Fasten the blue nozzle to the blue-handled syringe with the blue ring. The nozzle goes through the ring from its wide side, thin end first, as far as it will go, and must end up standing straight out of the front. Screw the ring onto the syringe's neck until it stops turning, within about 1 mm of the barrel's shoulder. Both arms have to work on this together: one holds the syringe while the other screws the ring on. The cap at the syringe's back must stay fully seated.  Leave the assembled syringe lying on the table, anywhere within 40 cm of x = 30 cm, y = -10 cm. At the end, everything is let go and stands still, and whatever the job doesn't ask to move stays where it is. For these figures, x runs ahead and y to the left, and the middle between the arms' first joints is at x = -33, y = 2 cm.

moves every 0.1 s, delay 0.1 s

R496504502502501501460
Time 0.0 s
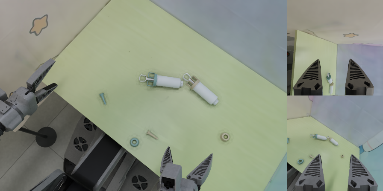C574 R540698262537565567592465483119e529664137 L426709330547538580520408533119e357669182

R493508504504502502460
R490509505505503503476e488500488
R490509506505503504500e490496488
R486515504503503505500
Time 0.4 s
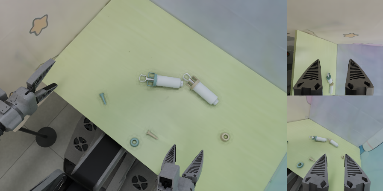C574 R538700264538561569592468478075e526666134 L426709330547538580520408533119e357669182

R490511503503502503500
R493507503503502502500
R490510503503502503500e494498494
R491510505503502503500e496496494
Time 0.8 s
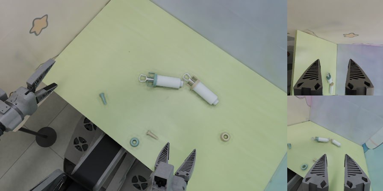C574 R534704265537560571593473474075e522667131 L426709330547538580520408533119e357669182

R488512504502502503500
R491510504503502503500
R492509505504502503500
R490511504503502503500
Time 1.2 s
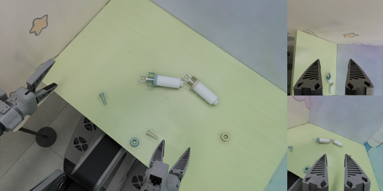C574 R530708267537558572593478470075e520666130 L426709330547538580520408533119e357669182

R492509504502502503500e500499499
R495506505502502502500
R494507506503501502500
R493508507503501502500
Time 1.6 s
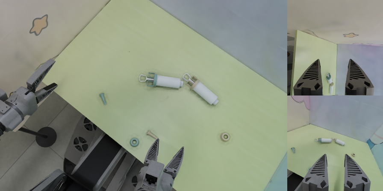C574 R526713269536558573593483467075e519667129 L426709330547538580520408533119e357669182

R491510506502501503500
R494507507502501502500
R495507507503501502500
R495507507503501502500e492511500
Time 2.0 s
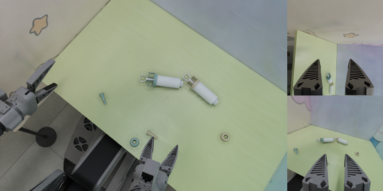C574 R522717270534558574593488466075e519668130 L426709330547538580520408533119e357669182

R493507507502500503500e489513500
R494505508501500503500
R493507507501499503500
R493509507501499503500e493511502
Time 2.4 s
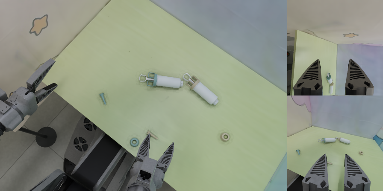C574 R519721273532558575594493466075e516672131 L426709330547538580520408533119e357669182

R492509507500499503500e490513502
R493508507500499503500
R492508507501498503500
R491510507500498503500
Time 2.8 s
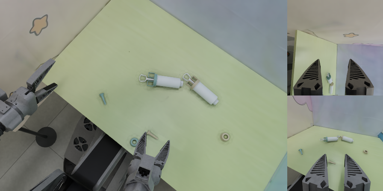C574 R515724275528559576595497468075e514676132 L426709330547538580520408533119e357669182

R493508506500499503500e489512503
R493507507499497503500e491514506
R491509506498495503500
R491509507497494503500
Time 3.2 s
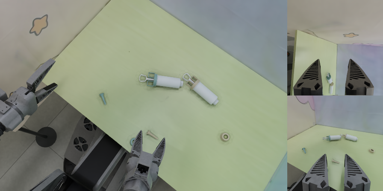C574 R511728277522561576596502471075e512680134 L426709330547538580520408533119e357669182

R492508507496494503500
R493507508497494503500
R493506509495491502500e516509522
R492508507492488502500e525508531
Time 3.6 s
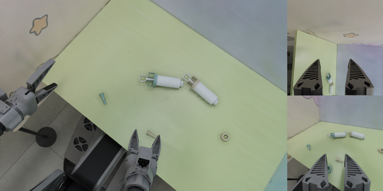C574 R507733279511566574598506480075e517682139 L426709330547538580520408533119e357669182

R498502508494491500500
R500500507494490499500
R496504503491487499500
R498503503489485498500
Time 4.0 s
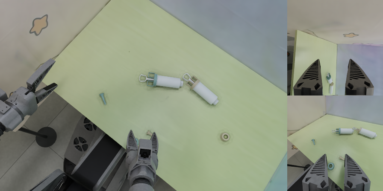C574 R503736280498575567600508494075e527683151 L426709330547538580520408533119e357669182

R501500504489485496500
R507497506490486494500
R508495507491486494500e533482553
R508494508491486493500e528482555
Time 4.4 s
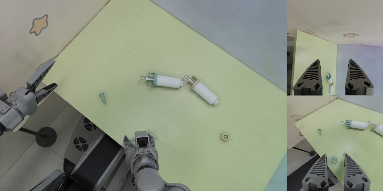C574 R498740278486586550599508515075e540680169 L426709330547538580520408533119e357669182

R509492508491487493500
R509489512497493494500
R505492511498493495500
R498500500493491496500e510485533
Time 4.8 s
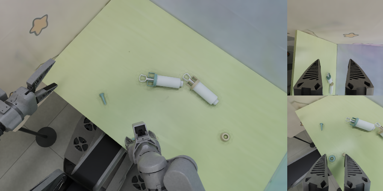C574 R499740278486592537596503528075e547675187 L426709330547538580520408533119e357669182

R500498503493491496500e512479535
R506492509496493495500
R503494506496494495500
R501496504496494496500
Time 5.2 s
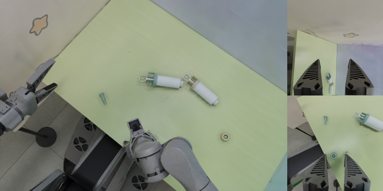C574 R497742275486596523591503540075e551669199 L426709330547538580520408533119e357669182

R502494507497495496500
R501497504498496497500
R502495505499496497500
R500499500497496498500e503483517
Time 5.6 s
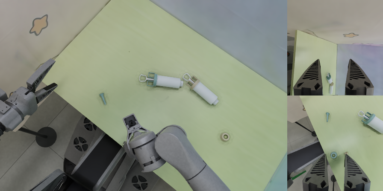C574 R497741276489598518589502545075e552663208 L426709330547538580520408533119e357669182

R500499501496496497500e503481519
R502496506498497497500
R499496505498496497500
R499500500497496497500e500483518
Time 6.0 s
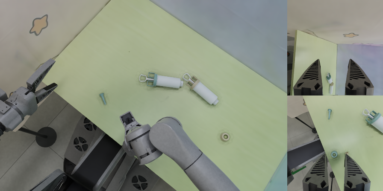C574 R497742276491599513587501549075e553658213 L426709330547538580520408533119e357669182

R500499500498497498500e502480514
R502496506499497498500
R501498504497496497500
R499500500495495496500e496481524
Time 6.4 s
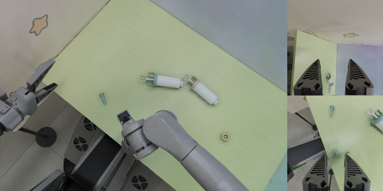C574 R496742275493599508585501553075e553653219 L426709330547538580520408533119e357669182

R499499500496495496500e495477524
R500496505497496496500
R501497505498497497500
R500498502
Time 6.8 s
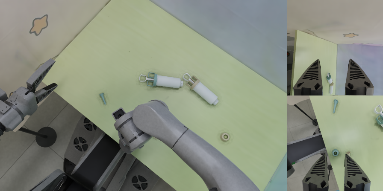C574 R496743275498600501581501558075e551647227 L426709330547538580520408533119e357669182

Re501491502
Re501492501
R501498503
R500499502
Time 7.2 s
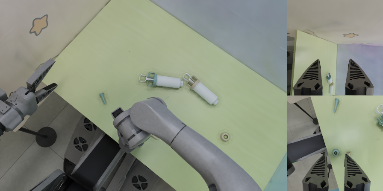C574 R496742274499600500581501559075e550645229 L426709330547538580520408533119e357669182

hold
hold
hold
hold
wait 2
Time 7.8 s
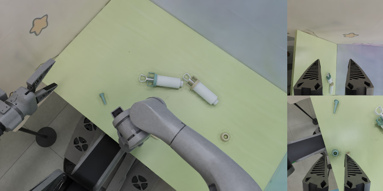C574 R496742275498600500581501559075e550645229 L426709330547538580520408533119e357669182

hold
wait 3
L515500504502504502460
L529500508504509504460
L533499509504510503464e473528536
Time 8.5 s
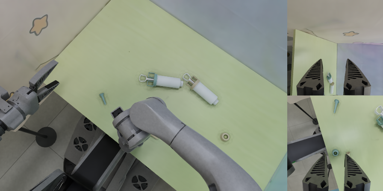C574 R496742275498600500581501559075e550645229 L431709331550538578524408530075e354673187

L533498510505510504489e471528541
L535500511505510505495
L537500512505511505500
L527498509504508503500
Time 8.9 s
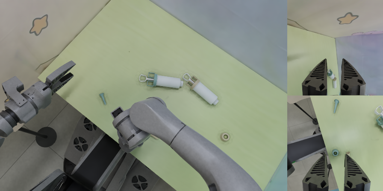C574 R496742275499600500581501559075e550645229 L442710335557537573532408522064e349683199

L527497509505507503500
L532500509505508505500
L537501511505510506500
L526498509504507504500
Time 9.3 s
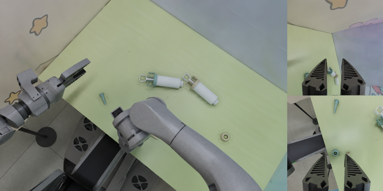C574 R496742275499600500581501559075e550645229 L454710338563537569540409513064e349692211

L526498509505507504500
L532500510505508505500
L537500512506509506500
L525498510505507504500
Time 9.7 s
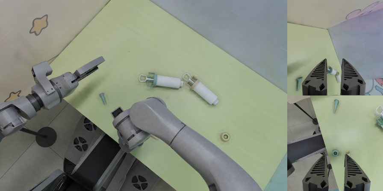C574 R496742275499600500581501559075e550645229 L466711341567537564546411503064e352699225

L525499510505507505500
L531500510505508506500
L536499511506509507500
L524498510505506505500
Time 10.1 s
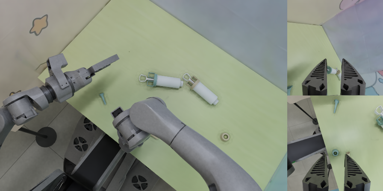C574 R496742275499600500581501559075e550645229 L478711344571538559552415493064e356704240

L524497510505506505500
L531500510505507507500
L536499512507509508500
L522497510505506505500
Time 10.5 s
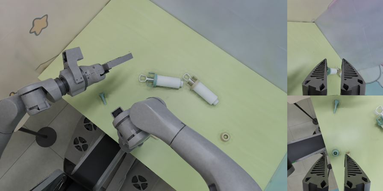C574 R496742275499600500581501559075e550645229 L489712347574541554557420482064e362706254

L521497510505505505500
L530499509505508507500
L533498512506509508500
L534495512507509509500
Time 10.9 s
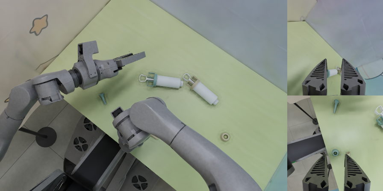C574 R496742275499600500581501559075e550645229 L500712350575544549562427471064e369705268

L536495511507510510500
L531494511506508508500
L531493511506509508500
L534495509507511510500
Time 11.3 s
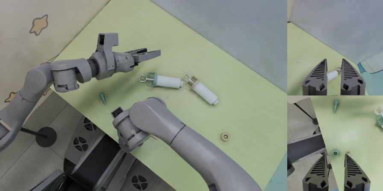C574 R496742275499600500581501559075e550645229 L514712353575550543566438457064e379700284

L525494509506508508500
L525493509505509508500
L531496507506512511500
L532493508507514513500
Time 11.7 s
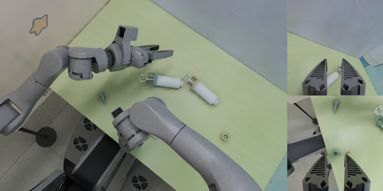C574 R496742275499600500581501559075e550645229 L527712355573558536566453442064e391690299

L531490507507514512500
L527489506506514512500
L524490506506514512500
L520490504506515511500e525439531
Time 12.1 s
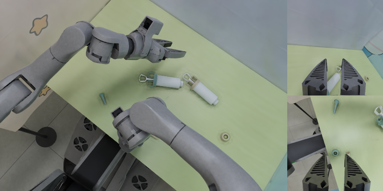C574 R496742275499600500581501559075e550645229 L536712355569567527561467428064e402675311

L516490504505515511500e523434527
L509488509505514511500
L507489507505514511500
L505491501505515511500
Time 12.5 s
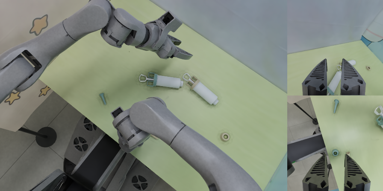C574 R496742275499600500581501559075e550645229 L542712354562577517547481414064e413651320

L502491500504515510500e526431501
L498491499503516510500e525432495
L496484507504515508500
L495488501504516507500
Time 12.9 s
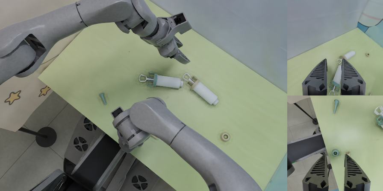C574 R496742275499600500581501559075e550645229 L541714352551586506527490404064e424628319

L493492496503516507500
L489495495502517507500e520470482
L487496493502518507500e517477484
L484496494503518506500
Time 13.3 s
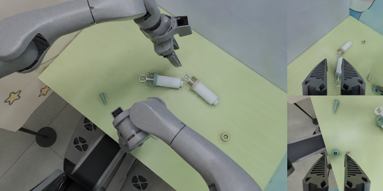C574 R496742275499600500581501559075e550645229 L535715349540592497504494400064e432616313

L481501491502518506500
L475505490501518506500
L472506490501518506500
L470508490501518505500
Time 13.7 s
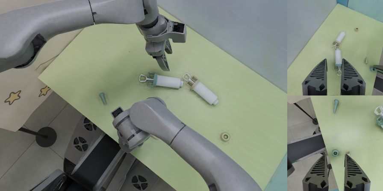C574 R496742275499600500581501559075e550645229 L526718344529595489480495402064e433612312

L469509491500518505500
L478506495500512503500
L479506494501511502500
L472509492501514504500
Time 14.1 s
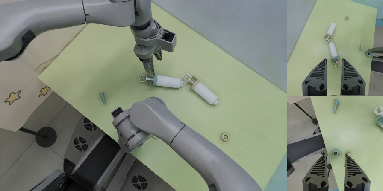C574 R496742275499600500581501559075e550645229 L515721341521597484460493409064e429611315

L475508494500512503500e491493503
L476507494500512503500
L473507492500514503500
L475508492501513502500
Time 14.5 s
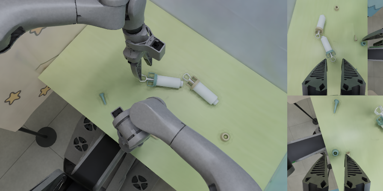C574 R496742275499600500581501559075e550645229 L504726337512597481445491417064e424609317

L473509493501512502500
L469511493501513503500
L471510493500512503500
L472509492500513503500e493492501
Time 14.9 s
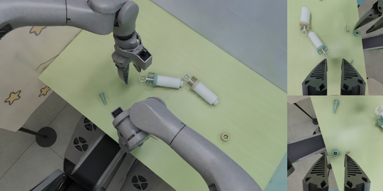C574 R496742275499600500581501559075e550645229 L492731334505598481431489428064e419608319

L469511491500514503500e493490500
L475507491500513502500
L474508492501513502500
L472510493501513503500
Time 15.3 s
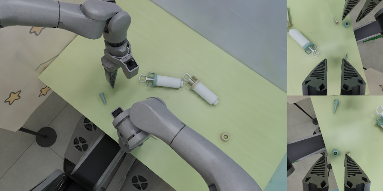C574 R496742275499600500581501559075e550645229 L479736330495598481419485444064e415606320

L474509492501512503500
L484505495500507501500
L488503496500506501500e501491497
L487504498501506501500e504490495
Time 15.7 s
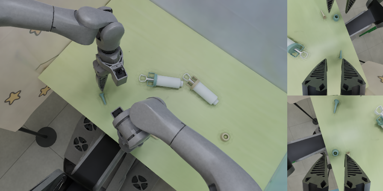C574 R496742275499600500581501559075e550645229 L471739328490598482414483453064e413605320

L491501495501507501500
L492501495500506501500
L493502497500505501500
L493502498500503501500
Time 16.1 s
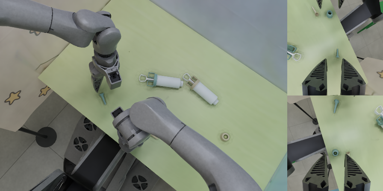C574 R496742275499600500581501559075e550645229 L466741326487598484410481460064e414602319

L494501499501503500500
L494501500e504492496
L495501500500502500500e506492495
L499498498500503500500
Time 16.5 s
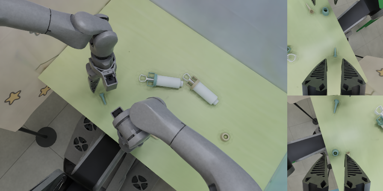C574 R496742275499600500581501559075e550645229 L463742326486598485409481462064e414601319

L499499498500503500500
hold
hold
hold
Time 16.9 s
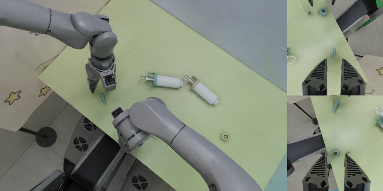C574 R496742275499600500581501559075e550645229 L463742325486598484408481464064e415600318

hold
R500504500500500500475 L499504499501500500471
R499508500500500500475 L499508497500500500471
R498511500500500500490 L499509497500500501487
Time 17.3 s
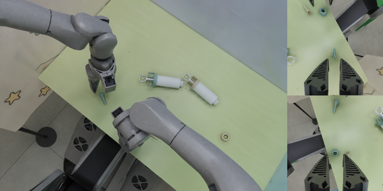C574 R496743275499600501581501559054e550645229 L463742325486598485408481465040e415600318

R497511500e500492503 L499510497
R497509499e501487504 L499509498
R499503504 L499509499
R500504504 L498508499
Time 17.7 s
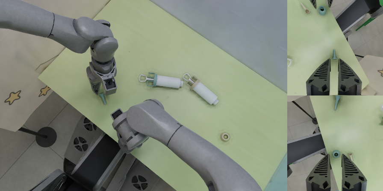C574 R495747275499600500581501559049e550643230 L463746323485598485408481465033e416602318

R500506501 L498508500
R499507499e500487503 L498507500e505500498
R499507498e501483504 L498506500e505500498
R500500505 L502503499
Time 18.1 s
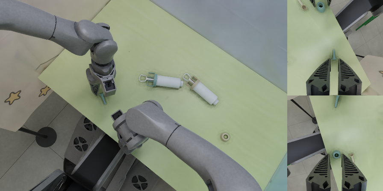C574 R495750274499600499581502559049e550642230 L462748324485598485408480465033e417603318

R501501504 L502503499
R501503501 L500503498
R500504500e500491502 L499504498
R500505499e500489503 L499504498
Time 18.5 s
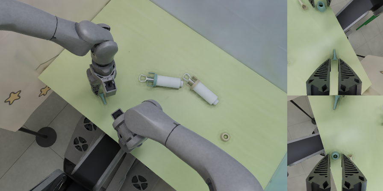C574 R495751274499600500581501559049e550639231 L462749324485598486408481465033e418603318

R500501504 L499504497
R500501503 L500504498
R500502500 L499504498
R500503500 L499505499
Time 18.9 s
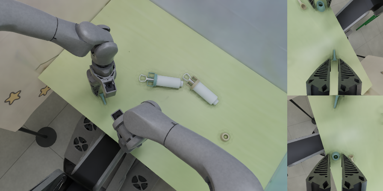C574 R495751275499600500581501559049e550637232 L462750323485598485408481465033e418604318

R501504500e499492502 L499505499
R500504499e499491503 L499504499
R500501504 L499504500
R500502502 L499504500
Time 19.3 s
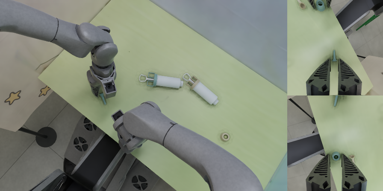C574 R495752275499600500581501559050e550635233 L462751323485598485408481465033e418605318

R501503500 L499504500
R500502500 L499503500
R500502499e500497501 L499502501
R500502499 L499501501
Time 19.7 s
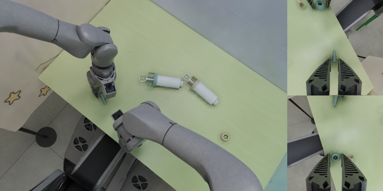C574 R495753275499600500581501559050e550635233 L462752322485598485408481465033e419605318

L499501501
L499501501
hold
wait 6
R500500500500500500460 L500500500500500500467
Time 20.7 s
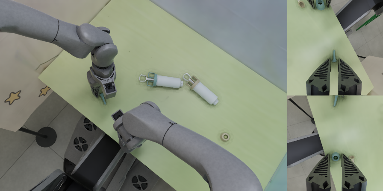C574 R495753275499600500581501559050e549634233 L462752323485598485408481465033e419605318

R500500500500500500460 L500500500500500500467
R500500500500500500470 L500500500500500500482
R500500500500500500473 L500500500500500500482
R500500500500500500473 L500500500500500500482
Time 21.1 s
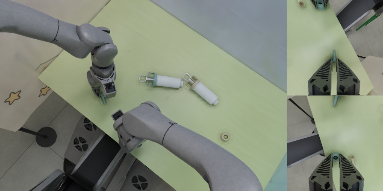C574 R495753275499600500581501559028e550634232 L462752323485598485408481465019e419605318

R500500500500500500473
R495488502506501504490 L498484502500501501490
R491475505512502509490 L497468503499503503490
R485463512516503511490 L498452506500504503490
R480458517517503511490 L499444509501505501490
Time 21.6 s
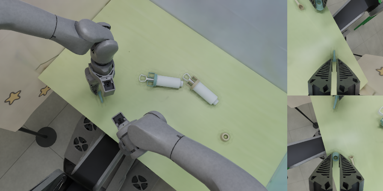C574 R492745277490599514581500558028e555633221 L459742324480597486408476468019e417599316

R476455522518501510490 L499440510502505500490
R474453524518501510490e509509461 L498439511504504499490
R474452526517500510490e506512464 L498439512505504498490e485456478
R475458522516500510490 L498440512505504498490e486457475
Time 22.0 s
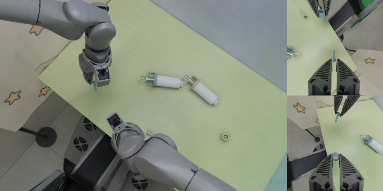C574 R483728286479591536582497558028e559634207 L457723328479597490407477472019e412587312

R474458523516500511490 L500440512507505497490
R475456525517500511490 L499443510507505497490
R477456525517500510490 L497447509508504497490
R478457524517500510490 L498449510508503496490e482466468
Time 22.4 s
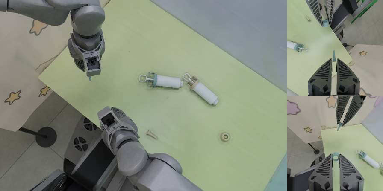C574 R473711297467576556582494557028e560637196 L456701333481598500405482475019e405573303

R479457523517499510490e497517476 L497451509509503496490e484466464
R480459521516499510490e496519477 L500450507509504495490
R482466517515500511490 L499453504509504496490
R483465517516499511490 L497456504509503496490e481477465
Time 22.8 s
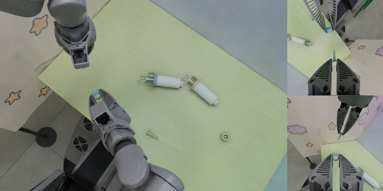C574 R466693307457554572582489556028e559642187 L455683337487598512403490477019e397562291

R484464516516499511490 L496458504509502496490e483478462
R485466514515500511490 L498458502509503495490
R487468513515500511490 L497459500509503495490
R489468513515500510490 L496461501509502496490
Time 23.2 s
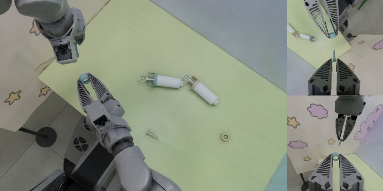C574 R459675315450525583583486554028e557649181 L452665338493596526402498480019e389554277

R489470512515500511490 L496462501509501496490e485487462
R490470511516500511490 L495462501509501496490e486488460
R491472510515501511490 L496461498508502496490
R491472509515501511490e491533513 L496464497508502496490
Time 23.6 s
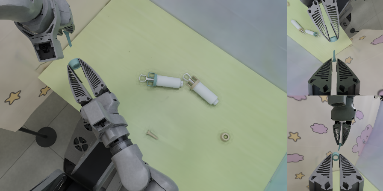C574 R456662320448501585584484552028e555656183 L450653340498593536402505481019e382550266

R491472508516501511490e488536516 L494466497508501496490e483496467
R492475508515501512490 L493467499508501496490e486497466
R492473508515501511490 L495467497507501497490
R493470507516501511490 L495469497507501497490
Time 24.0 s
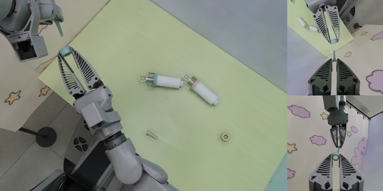C574 R452650323450474583587484547028e551668190 L448640340503589546402512482019e375549255

R494471506517501511490 L494470497507500497490
R494472506517502511490e470539525 L493470497507500497490
R495472506516502511490e466539525 L493470498507500497490
R495475505515502511490 L493470498507500497490e491503473
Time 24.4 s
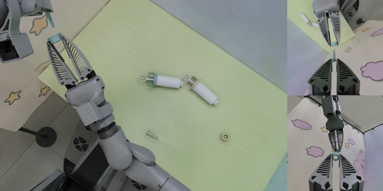C574 R450638325457448573589484542028e542681201 L445628339506584554403517484019e370549246

R496476505515503511490 L493471497506500498490e495503473
R497476505515503510490 L495472495506500498490
R499484504510501507490 L497481496504500499490
R501492503505501505490 L499490496
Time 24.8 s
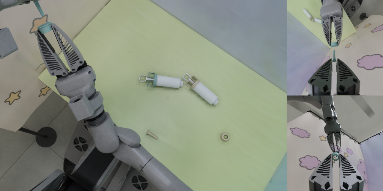C574 R447629326465429561592486536028e529691211 L443618339508579561403521485019e367550238

R503495502502501503490 L500495497
R504496502502501502490 L501497497
R505497502 L501498497e504500490
R504498502 L501499497e504500490
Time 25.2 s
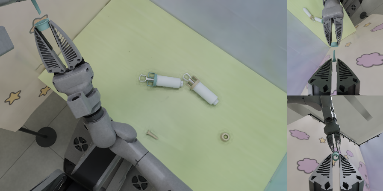C574 R447627327467425558593487536028e525693214 L442616339508578562404521485019e366550237

R504499501 L501499497
R504499501 L502500497
R503499501 L502500497
R502499501 L502500498
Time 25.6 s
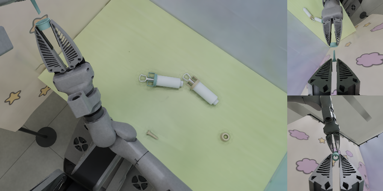C574 R447627327468425558593488535028e525693215 L442616339508578562403521485019e368550235

hold
hold
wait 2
L502502494503499499490
L504504489505498499490
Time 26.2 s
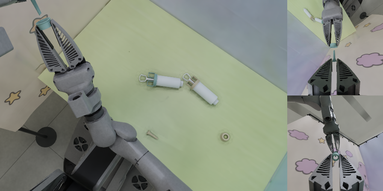C574 R448627327468425558593488535028e525693215 L443616338508578562404522485019e368551234

L500503492504497500490
L499503494503498500490
L501504494502498500490
L500504495e507502486
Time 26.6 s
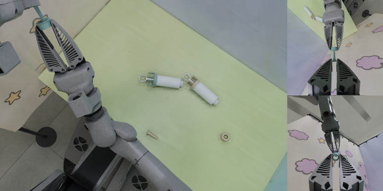C574 R448626327468425558593488535028e525693215 L444617334508575566404523484019e368551228

L500504497e507502488
L500504497
L500504498
L500504498
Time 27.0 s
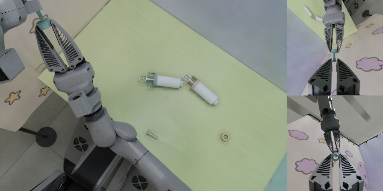C574 R448626327468425558593488535028e525693215 L445618333507575566404523484019e370552225

L500505497
L500505497
L500503499
hold
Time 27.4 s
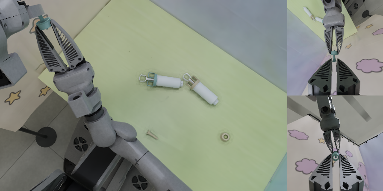C574 R448626327468425558593488535028e525693215 L445620332507575566404523484019e371552224

hold
hold
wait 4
L500503499
L500505498
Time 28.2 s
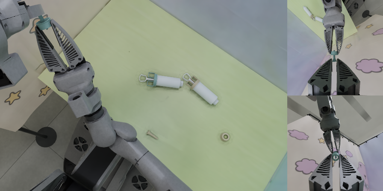C574 R448626327468425558593488535028e525693215 L445620332507575566404523483019e371552224

L501505498
L501503498
L500501499501500500518
L500500499501500500518
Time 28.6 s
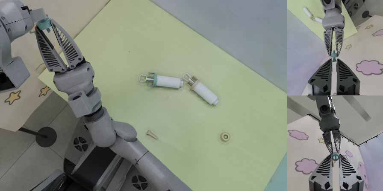C574 R448626327468425558593488535028e525693215 L446622331507575566404523483019e371552223

L500499500501500500517
hold
hold
hold
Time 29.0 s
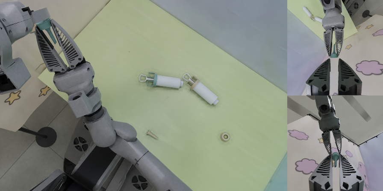C574 R448626327468425558593488535028e525693215 L446622331507574567404523484035e371552223

hold
L498492500
L496485499
L495477499
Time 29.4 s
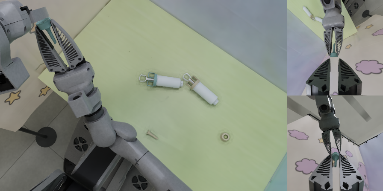C574 R448626327468425558593488535028e525693215 L445620330506574567404523483035e371553223

L494473499
L496482500
L499493501e501501497
Le503501496
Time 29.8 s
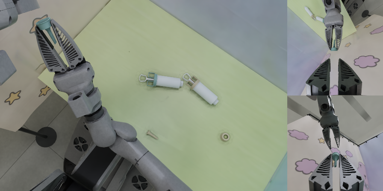C574 R448626327468425558593488535028e525693215 L443613330507574567404524483035e369553223

hold
hold
hold
hold
hold
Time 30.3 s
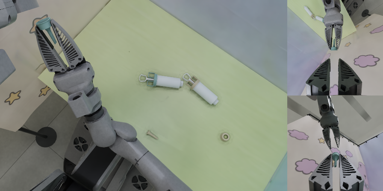C574 R448626327468425558593488535028e524694215 L443613330506574567404523484035e369553222

R502505497506505500490
R504510495512509499490
R501510495508506500490
R501510496508507499490
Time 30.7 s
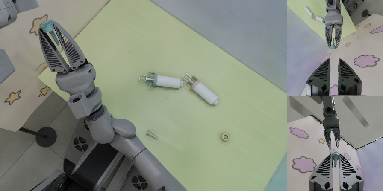C574 R449629326472420553595484526028e518696216 L443613330507574567404523484035e369553222

R501511494512511498490
R500510497507507499490e466515497
R498510499505508499490e463515493
R497515496507512497490
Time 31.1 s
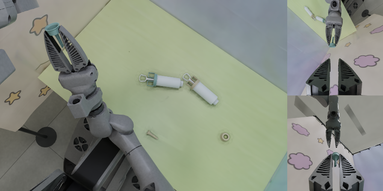C574 R451631326477415546597479511028e507701217 L443613330507574567404523484035e369553222

R498518499506515496490
R499517500504517495490e466510490
R498517501501517493490e468512481
R495521501498515493490
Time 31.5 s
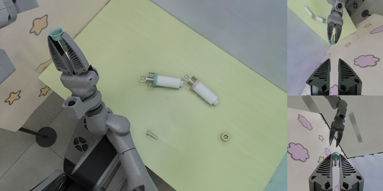C574 R452637325481412544595473487028e496705215 L443613330507574567404523484035e369553222

R494514499498509495490
R497512499498509495490e484507480
R497514498497512492490e482508474
R495515498496509494490
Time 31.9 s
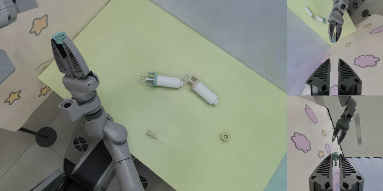C574 R452642326482415549589465472028e489708207 L443613330507574567404523484035e369553222

R495515498495508493490
R496516498495510490490
R497514498495508492490
R497515498494507492490e490503475
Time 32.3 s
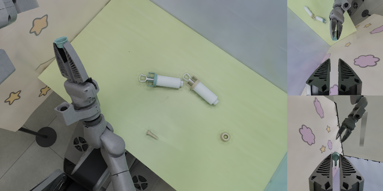C574 R451647325481420557581455463028e486710198 L443613330507574567404523484035e369553222

R496515498494508491490e490502473
R495516497494508492490
R496514497494507492490
R498513498494506492490
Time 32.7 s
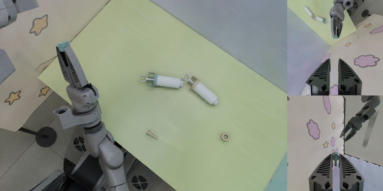C574 R451651325480427565571444459028e484711188 L443613330507574567404523484035e369553222

R497512498495505492490
R497511498495504493490
R497508498497502495490
R497507498497502495490
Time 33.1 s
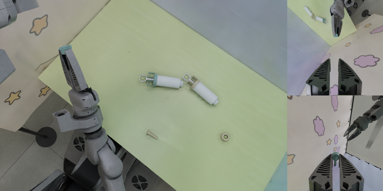C574 R451655324479433572563435458028e483710181 L443613330507574567404523484035e369553222

R497508499497503495490
R497508499496503495490
R497508499496503495490
R498507498497502495490
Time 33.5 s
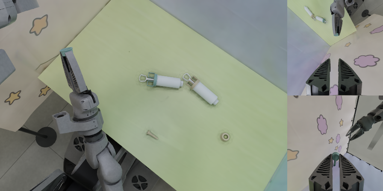C574 R451657324479438576558430459028e483710177 L443613330507574567404523484035e369553222

R497507499497502495490
R497506499497502495490
R497504499498501497490
R498504499499501497490
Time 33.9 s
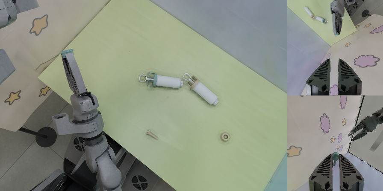C574 R451659324478441578554426460028e483710174 L443613330507574567404523484035e369553222

R497505499498501496490
R497505500498501496490
R497505499498501496490
R498505499498501496490
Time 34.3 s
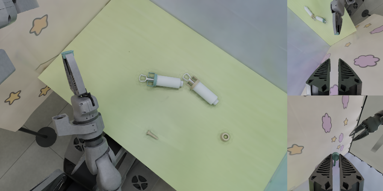C574 R451660324478444579551424460028e483709172 L443613330507574567404523484035e369553222

R498505499498501497490
R498505500498502497490
R497505500497502496490
R497504499497501496490
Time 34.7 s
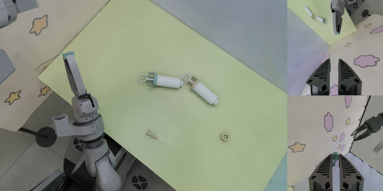C574 R451661323478447582548421461028e483709170 L443613330507574567404523484035e369553222

R498504499498501496490
R498505499498501496490
R498505499498501497490
R498503499
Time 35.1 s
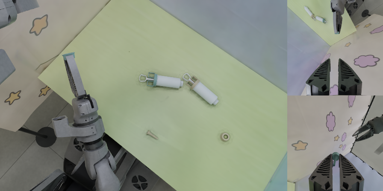C574 R451662323477450583545418463028e483709168 L443613330507574567404523484035e369553222

R498502500
R497502500
R498502500
R498502500
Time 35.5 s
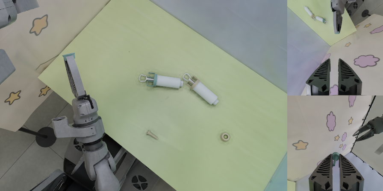C574 R451662323477450584544418463028e483708168 L443613330507574567404523484035e369553222

R498501500
hold
hold
hold
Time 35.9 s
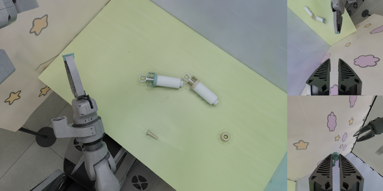C574 R451663323477451584543418463028e483708168 L443613330507574567404523484035e370553222

L509512500497497497500
L519524500494495494500
L515522501495495495500
L514524501495494496500
L519528501493493494500
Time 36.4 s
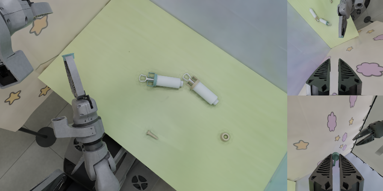C574 R451663323477451584543418463028e483708168 L450619330509577563407529477035e374551224

L521532502493493494500
L514521502495495496500
L513522502495495496540
L519527501494493494540
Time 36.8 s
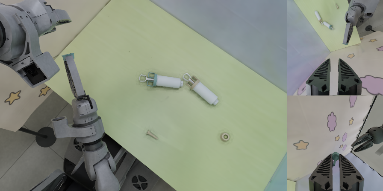C574 R451663323477451584543418463028e483708168 L457629330510582557412534467043e381550228

L521532501493492494538
L513522502495494497520
L512522503496495497510
L518527502495493495500
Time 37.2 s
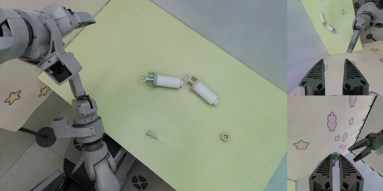C574 R451663323477451584543418463028e483708168 L464638330512585551418538457088e389548233

L520533502493492495500
L512523502495495497500e513499521
L512523502495495497500e511499522
L517528501494493495500
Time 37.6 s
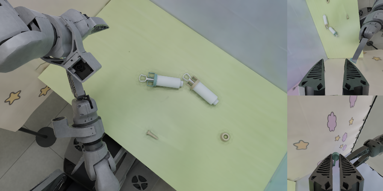C574 R451663323477451584543418463028e483708168 L471648331514588546425539447088e395548240

L520533502493492495500
L512524501495495498500
L512524501495495498500
L517529501495493496500
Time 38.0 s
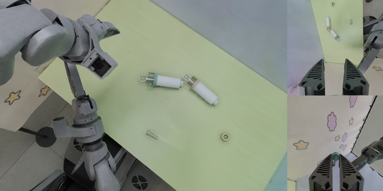C574 R451663323477451584543418463028e483708168 L478658331516590540432539438088e402549248

L519534502494492496500
L511524501495495498500e512505524
L511524501495495498500e511506525
L516529503494494496500
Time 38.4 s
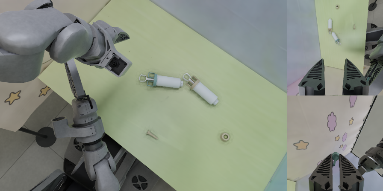C574 R451663323477451584543418463028e483708168 L485667332518592535440539430088e409551255

L518535502493493496500
L511525501496495498500
L510525501496495499500
L515529501494494498500
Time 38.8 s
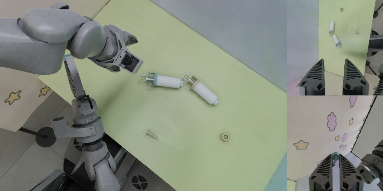C574 R451663323477451584543418463028e483708168 L492677333520593530448537423088e415554264

L518535501493494497500
L511526501496496498500e511512523
L511526500496496498500e511513522
L515530501494494498500
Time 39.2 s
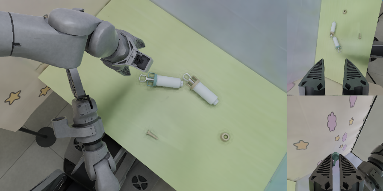C574 R451663323477451584543418463028e483708168 L498687333522594526455534418088e421559272

L517535501493493498500
L510526501495495499500
L509526500496496499500
L514530501495495498500
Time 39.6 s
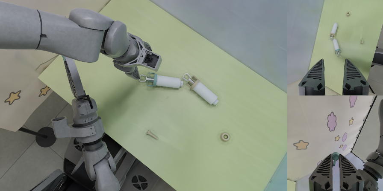C574 R451663323477451584543418463028e483708168 L505697334524595521462529412088e427566279

L517536500494494498500e515526526
L512526499495496499500e509520520
L510527499495496499500
L515530501494495498500
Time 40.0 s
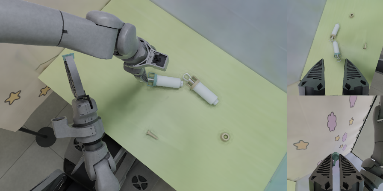C574 R451663323477451584543418463028e483708168 L511707335526595517469525408088e432574286

L517536500493495498500
L511526498495497499500
L511526497495497500500
L516530498494495499500
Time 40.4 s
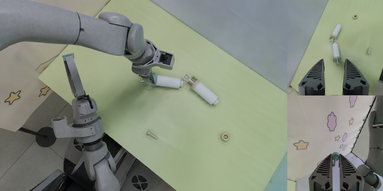C574 R451663323477451584543418463028e483708168 L517717336528595512475519405088e437583291

L516535499494495499500
L509528498495497500500
L507523497496497500500e506523510
L508521498496497500500e505522510
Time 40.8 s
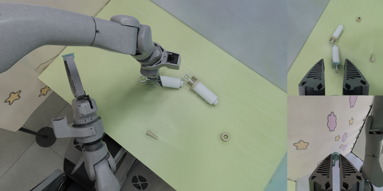C574 R451663323477451584543418463028e483708168 L524727336529595507480513403088e442593294

L505520501497498500500
L503517500497498501500
L504514498
L503512499498499501500
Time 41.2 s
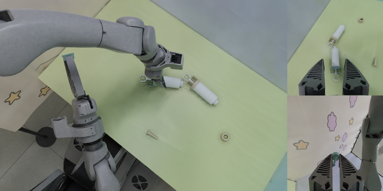C574 R451663323477451584543418463028e483708168 L527733336530595504484510402088e444600296

L500511499
L499509500
L499508500499499500500
L500508500e499508506
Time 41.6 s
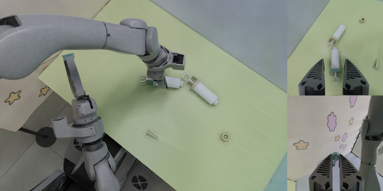C574 R451663323477451584543418463028e483708168 L528735336530595503485508402088e445604296

L501507500
L498508501
L497505501
L498503500
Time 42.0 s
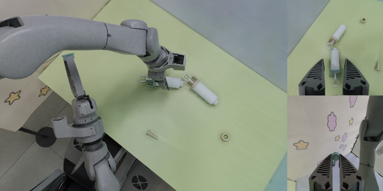C574 R451663323477451584543418463028e483708168 L529737336530595503485507401088e445606297

L498502500
L497503500
L497503500
L497503500
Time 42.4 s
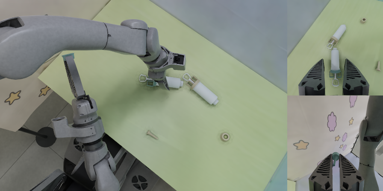C574 R451663323477451584543418463028e483708168 L529737336530595503485507401088e446606297

L498502500
hold
hold
hold
R500500500502503494490 L500506500499499500474
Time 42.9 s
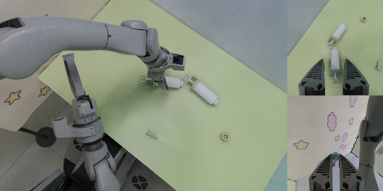C574 R451663323477451584543418463028e483708168 L529738336530595503485507401088e446606298

R500500500503507489490 L500511499499499500474
R501499500504508488490 L500514499499499500487
R500498499504506490490 L501513500500498500500
R500499499503506491490 L502511500
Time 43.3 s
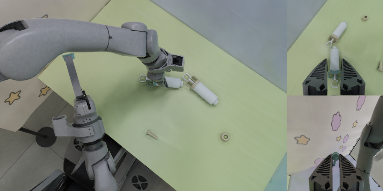C574 R451663323477451584526414457028e482708167 L529742337529596503487507401060e446609298

R500499500503506490490 L502510498
R500499500503506491490 L503509498
R499499500503505492490 L504508499
R499499500502504492490 L504507499
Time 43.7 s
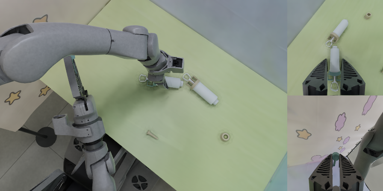C574 R451663323477451584510413452028e482708167 L529746336529596503488507401060e447612298

R499499499502504493490 L503506499e499508504
R499499499502504494490 L503505499e498508505
R499500500502503494490 L500507502
R499501500501503495490 L500506502
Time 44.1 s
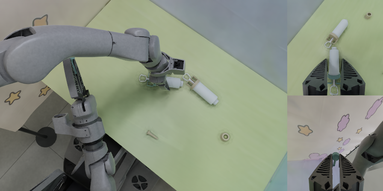C574 R451663323477451584500414449028e482708167 L530747336530595503487507401060e447615299

R499501500501504494490 L501504500
R499501500502504493490 L501504500
R499500500502504494490 L501504500
R499500500502503494490 L500504500
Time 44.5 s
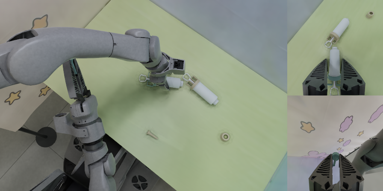C574 R451663323477451584489415448028e482708167 L531749336530595503488507401060e448617298

R499500500502503494490 L501503500
R499501501501503494490 L501503500
R500500501501503495490 L501503500
R499499500502503494490 L501503500
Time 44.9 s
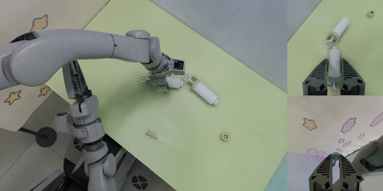C574 R451663323477451584480418447028e482708167 L531750336529596503488506401060e448618298

R499499500502504494490 L502503500
R499500501501503495490 L501503500e498505504
R499500501502506491490 L501503500e497505504
R499500500504509485490 L498504502
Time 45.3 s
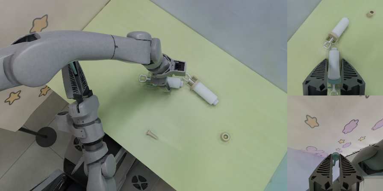C574 R451663323478451584469421446028e481708167 L532751336530595503487507401060e448619298

R500500500505510483490 L500503502
R500501501503507488490 L501502501
R500500501501503496490
hold
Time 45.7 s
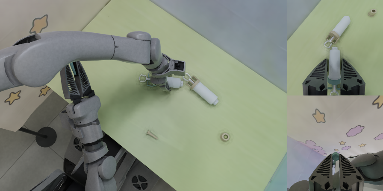C574 R451663323478452585450431448028e481708167 L532752336530595503488507401060e448620299

hold
R498500500
R498500500
hold
hold
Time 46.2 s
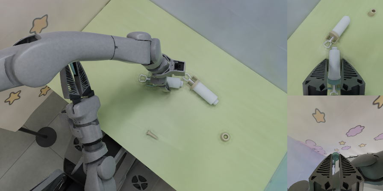C574 R451663323478451585450431448028e481708167 L532752336530596503488507401060e448620299

hold
L500500500500500500460
L500500500500500500460
L500500500500500500460
L500500500500500500460
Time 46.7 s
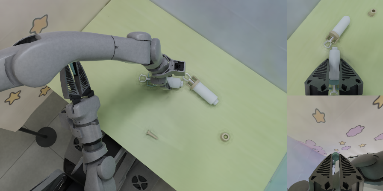C574 R450663323478451585450431448027e481708167 L532752336530596503488507401045e448620299

L500500500500500500460
L496485502499505503490
L491470504497510507490
L484456512499514507490
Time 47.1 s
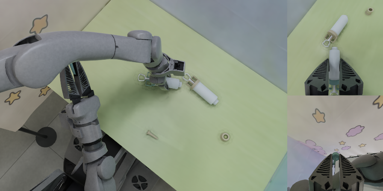C574 R450663323478451585450431448027e481708167 L529750336526597499482504402045e449619298

L478453515501516507490
L471452518502516506490
L469453519502516505490e480463512
L465454519503516504490e475460513
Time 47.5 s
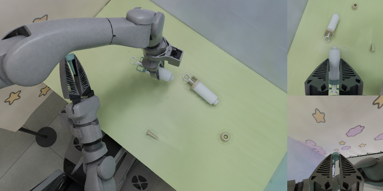C574 R450663323478451585450431448027e481708167 L519733341514599495461501408045e448610296

L463457519503515504490
L462456517504515504490
L463456516504515503490
L462455515504515503490
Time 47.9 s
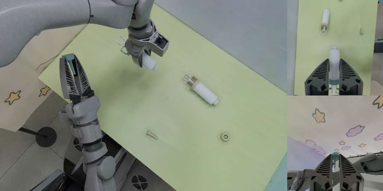C574 R450663323478451585450431448027e481708167 L501716349505600498439502420045e437594299

L462455514504515503490
L462455511504515503490
L462456510504515503490
L462455508504515503490
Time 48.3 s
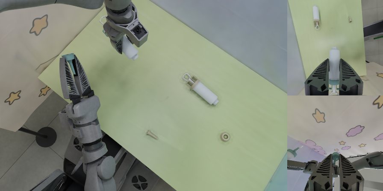C574 R450663323478451585450431448027e481708167 L486702353500600503426502433045e427581298

L462455506504515503490
L463454503505515502490
L463454501505515502490
L464452497505515502490
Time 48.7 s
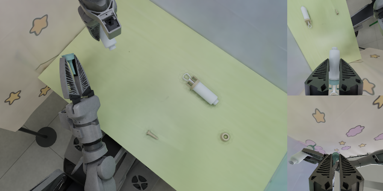C574 R450663323478451585450431448027e481708167 L470686356496599510413501450045e415569294

L464452495505514502490
L466452490504514502490
L467452486504514502490
L473456478504512500490
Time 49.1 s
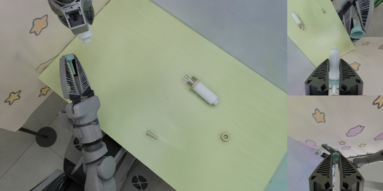C574 R450663323478451585450431448027e481708167 L453666353494598518404499471044e399558284

L478460472503510499490
L488474477501505499490
L496488486
L500496489500500498490
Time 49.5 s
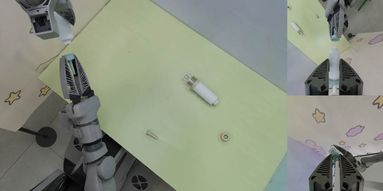C574 R450663323478451585450431448027e481708167 L447656346496598521402500479044e388553276

L500498490
L501498491
L501498492499500498490
L502498493
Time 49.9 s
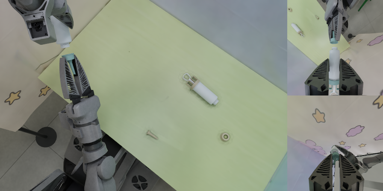C574 R450663323478451585450431448027e481708167 L447655343497598521402502479044e386552273

L502499493e501498494
L503501493498499499490e503498494
L502500495
L501500497
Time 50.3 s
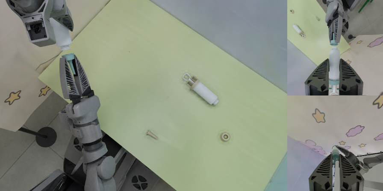C574 R450663323478451585450431448027e481708167 L447655341498598520402502478044e386551272

L501500497
L501500497
L501500497
L501500497
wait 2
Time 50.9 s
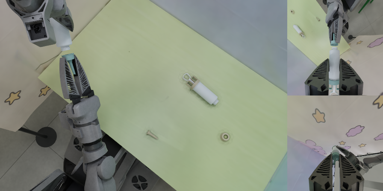C574 R450663323478451585450431448027e481708167 L447655341498598519402502478044e386551272

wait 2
R499499502499501500504
R498497505497502500500
R497495506
R495495506
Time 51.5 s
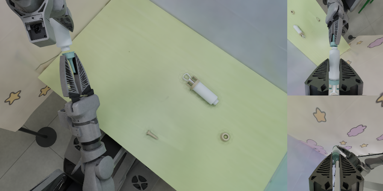C574 R450662325480453586448430450028e480708168 L448655340498598519402502478044e386551272

R496496505496490516500
R499498503492482532500
R500499501491479538500
R500499501491478538500
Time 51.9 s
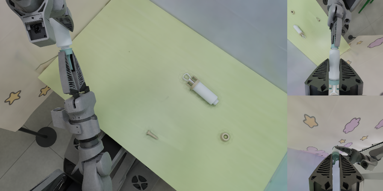C574 R449660326479453586488414450028e479709169 L448655341498598519402503478044e386551272

R500500500491478538500
R501500500490479538500
R502500499490479538500
R502501499491478538500
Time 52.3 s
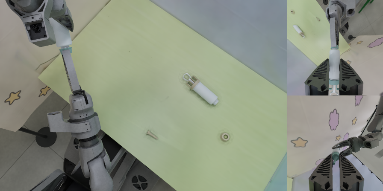C574 R449660326479453586543417465028e479709170 L447655341498598519402503478044e386551272

R502501499491479538500e503501502
R501500501491479538500
R501499503491479538500
R501500503491479538500
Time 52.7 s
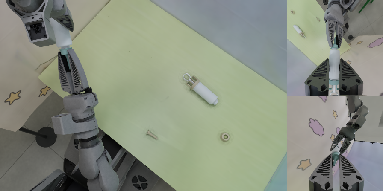C574 R450660326479452585588453495028e479709170 L448655341498598519402503478044e386551272

R501501502491479538500
R501501502491479538500
R501501503490478538500
R501501503490478538500
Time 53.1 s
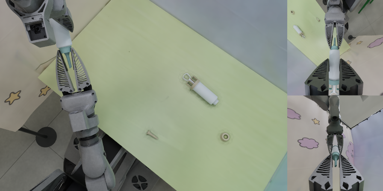C574 R450659327479451585596508528028e477709172 L447655340498598519402502478044e386551272

R501501504490479538500
R501501503490479538500
R501502501490479538500
R501503500490479538500 L501501498
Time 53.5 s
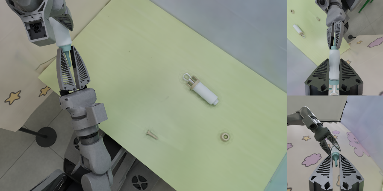C574 R450659328480450585564559550028e475709172 L447655341498598520402502478044e386551272

R500500500500500500500 L502501498
R500500500500500500500 L502501499
R503500500498496508500 L503501499
R501500499499497505500 L502501499
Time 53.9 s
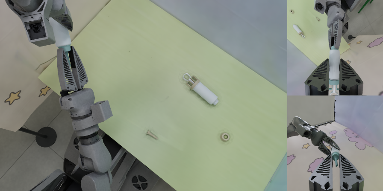C574 R450659328480450585546571553028e475709171 L447655341498598519402502478044e386551272

R502500497 L503501499
R502500498 L503501499
R503500498 L503501499
R503500499 L503501499
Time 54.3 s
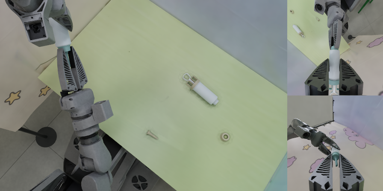C574 R450659328480450584544572553028e475709171 L447655341498598519402502478044e386551272

R502500499 L502501500
R502500499 L502501500
R502500499 L502501500
R502500499498496508500 L502501500
R502500499496492515500 L502501500
R501501499496491517500
R500500500500500500500
R500500500500500500500
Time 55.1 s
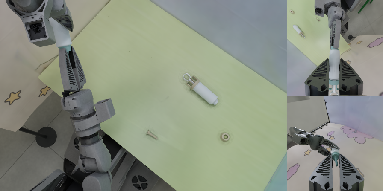C574 R450659328480450585529579553028e475709171 L447655341498598519402502478044e386551272

R502500500499498503500
R502500499499498503500
R502500498
R502500498
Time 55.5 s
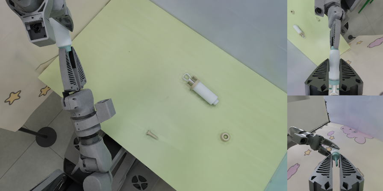C574 R451660328480451585528580553028e475709171 L447655341498598519402502478044e386551272

R502500498
hold
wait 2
R501500499500500501540
R501500499500500501540
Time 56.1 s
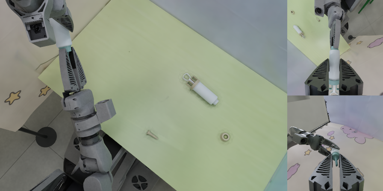C574 R451659328480451585528580553035e475709170 L448655340498598519402502478044e386551272

R502501500500500501540
R502501500500500500522
R502501500500501500511
hold
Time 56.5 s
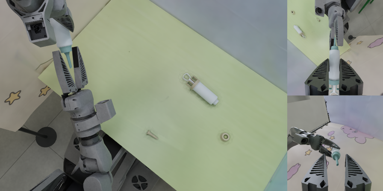C574 R450659327480450584527580554082e475708170 L448655340498598519402503478044e386551272

hold
hold
hold
hold
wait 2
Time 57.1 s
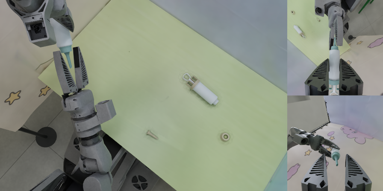C574 R451659327481450585528580553083e474708170 L448655340498598519402503478044e387552273

hold
L513497506498497497490
L526495511495494495490
L532507510494494494490
L530520507493495496490
L529526504493496496490
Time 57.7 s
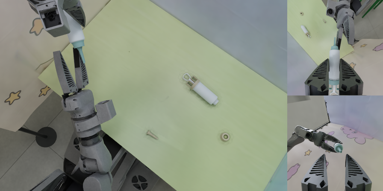C574 R451659327481450585528580553083e474708170 L457656344503599513404507472044e392554278

L520519503495497498490
L516522502496498498490
L518527503495498497490
L519533503494497497490
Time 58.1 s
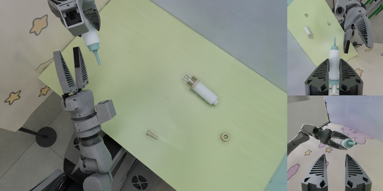C574 R451659327481450585528580553083e474708170 L465665345506600507406508468044e398558286

L514524502496498498490
L512525502496498498490
L514529503495498498490
L514535504494498498490
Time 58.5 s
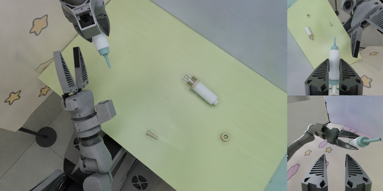C574 R451659327481450585528580553083e474708170 L470676347509600501407508465044e403563292

L511526502496499498490
L510527501496499498490
L510531502496499498490
L510536503495499498490
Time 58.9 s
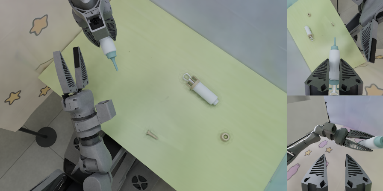C574 R451659327481450585528580553083e474708170 L474687349511599496408508463044e407570299

L507526501496500498490e502519518
L507527502497500498490e501520518
L506533505496498498490
L505538506496498499490
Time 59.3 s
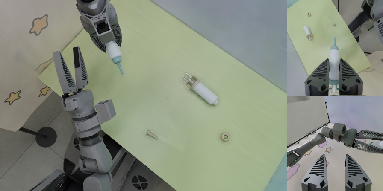C574 R451659327481450585528580553083e474708170 L477699349513599491408509462044e410578306

L504527503497499499490
L505527502497500499490
L506532504497500498490
L505538505496500498490
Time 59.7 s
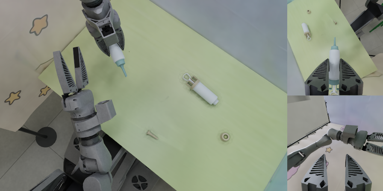C574 R451659327481450585528580553083e474708170 L479711351515598487409508460044e413587311

L503527502497500499490
L503527502497500499490
L505532503
L503535503497500499490
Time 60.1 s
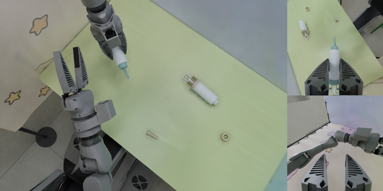C574 R451659327481450585528580553083e474708170 L481722353516597483409508459044e416597315

L504535502497500499490
L504537502497500499490
L504527500
L503526500
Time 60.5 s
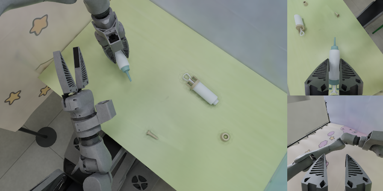C574 R451659327481450585528580553083e474708170 L482735355517596480409508458044e421609318

L505527500498501500490
L505528499
L505526497
L506519496500501500490
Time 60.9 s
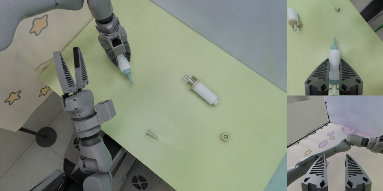C574 R451659327481450585528580553083e474708170 L483746355517596479409507459044e425620318

L506514497
L504509499
L502506499e498502501
L502502499501500500526e497498501
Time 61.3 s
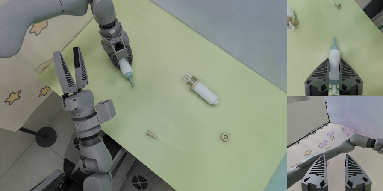C574 R451659327481450585528580553083e474708170 L485751354516596479409507460044e427625318

L498501501501499500526
L500499502501500500525
L500498503500500500506
L500499503
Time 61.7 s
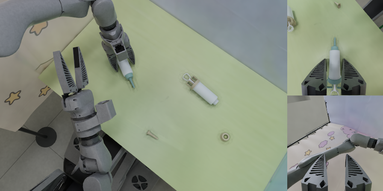C574 R451659327481450585528580553083e474708170 L485751354516596479409507460068e426624318

hold
L501499498
L500487500500500500511
L499475503500500500511
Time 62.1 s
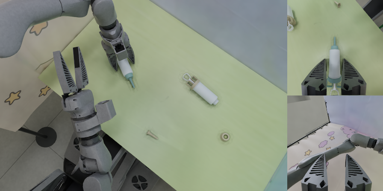C574 R451659327481450585528580553083e474708170 L485751354516596479409506460071e426624318

L498461507501499500507
L497454507
L497450508
L496450509
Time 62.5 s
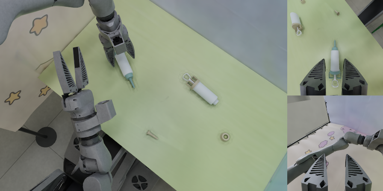C574 R451659327481450585528580553083e474708170 L484737355516597479409506460078e423614318

L498469507
L500487504
L500498501
hold
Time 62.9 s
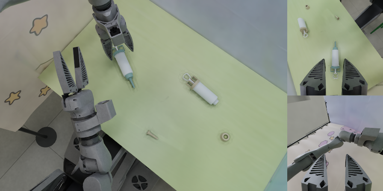C574 R451659327481450585528580553083e474708170 L483727356516597480409507460078e420607318

L500499502
L500499502
hold
hold
hold
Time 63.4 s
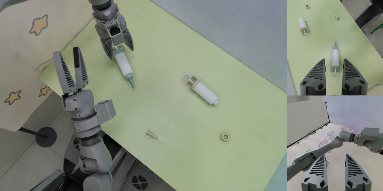C574 R451659327481450585528580553083e474708170 L483726357516597480409507460078e420607318

hold
hold
hold
hold
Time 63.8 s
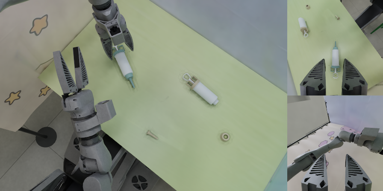C574 R451659327481450585528580553083e474708170 L483726357516597480409507459078e420607318

hold
hold
hold
hold
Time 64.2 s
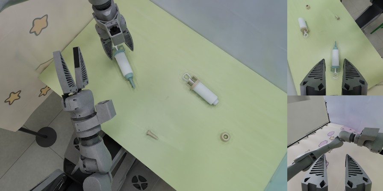C574 R451659327481450585528580553083e474708170 L483726357516597480409507459078e420607318

hold
hold
hold
hold
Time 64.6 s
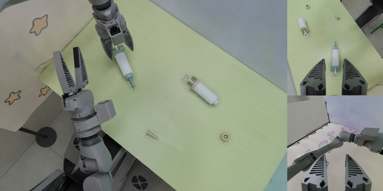C574 R451659327481450585528580553083e474708170 L483726357516597480409507459078e420607318

done
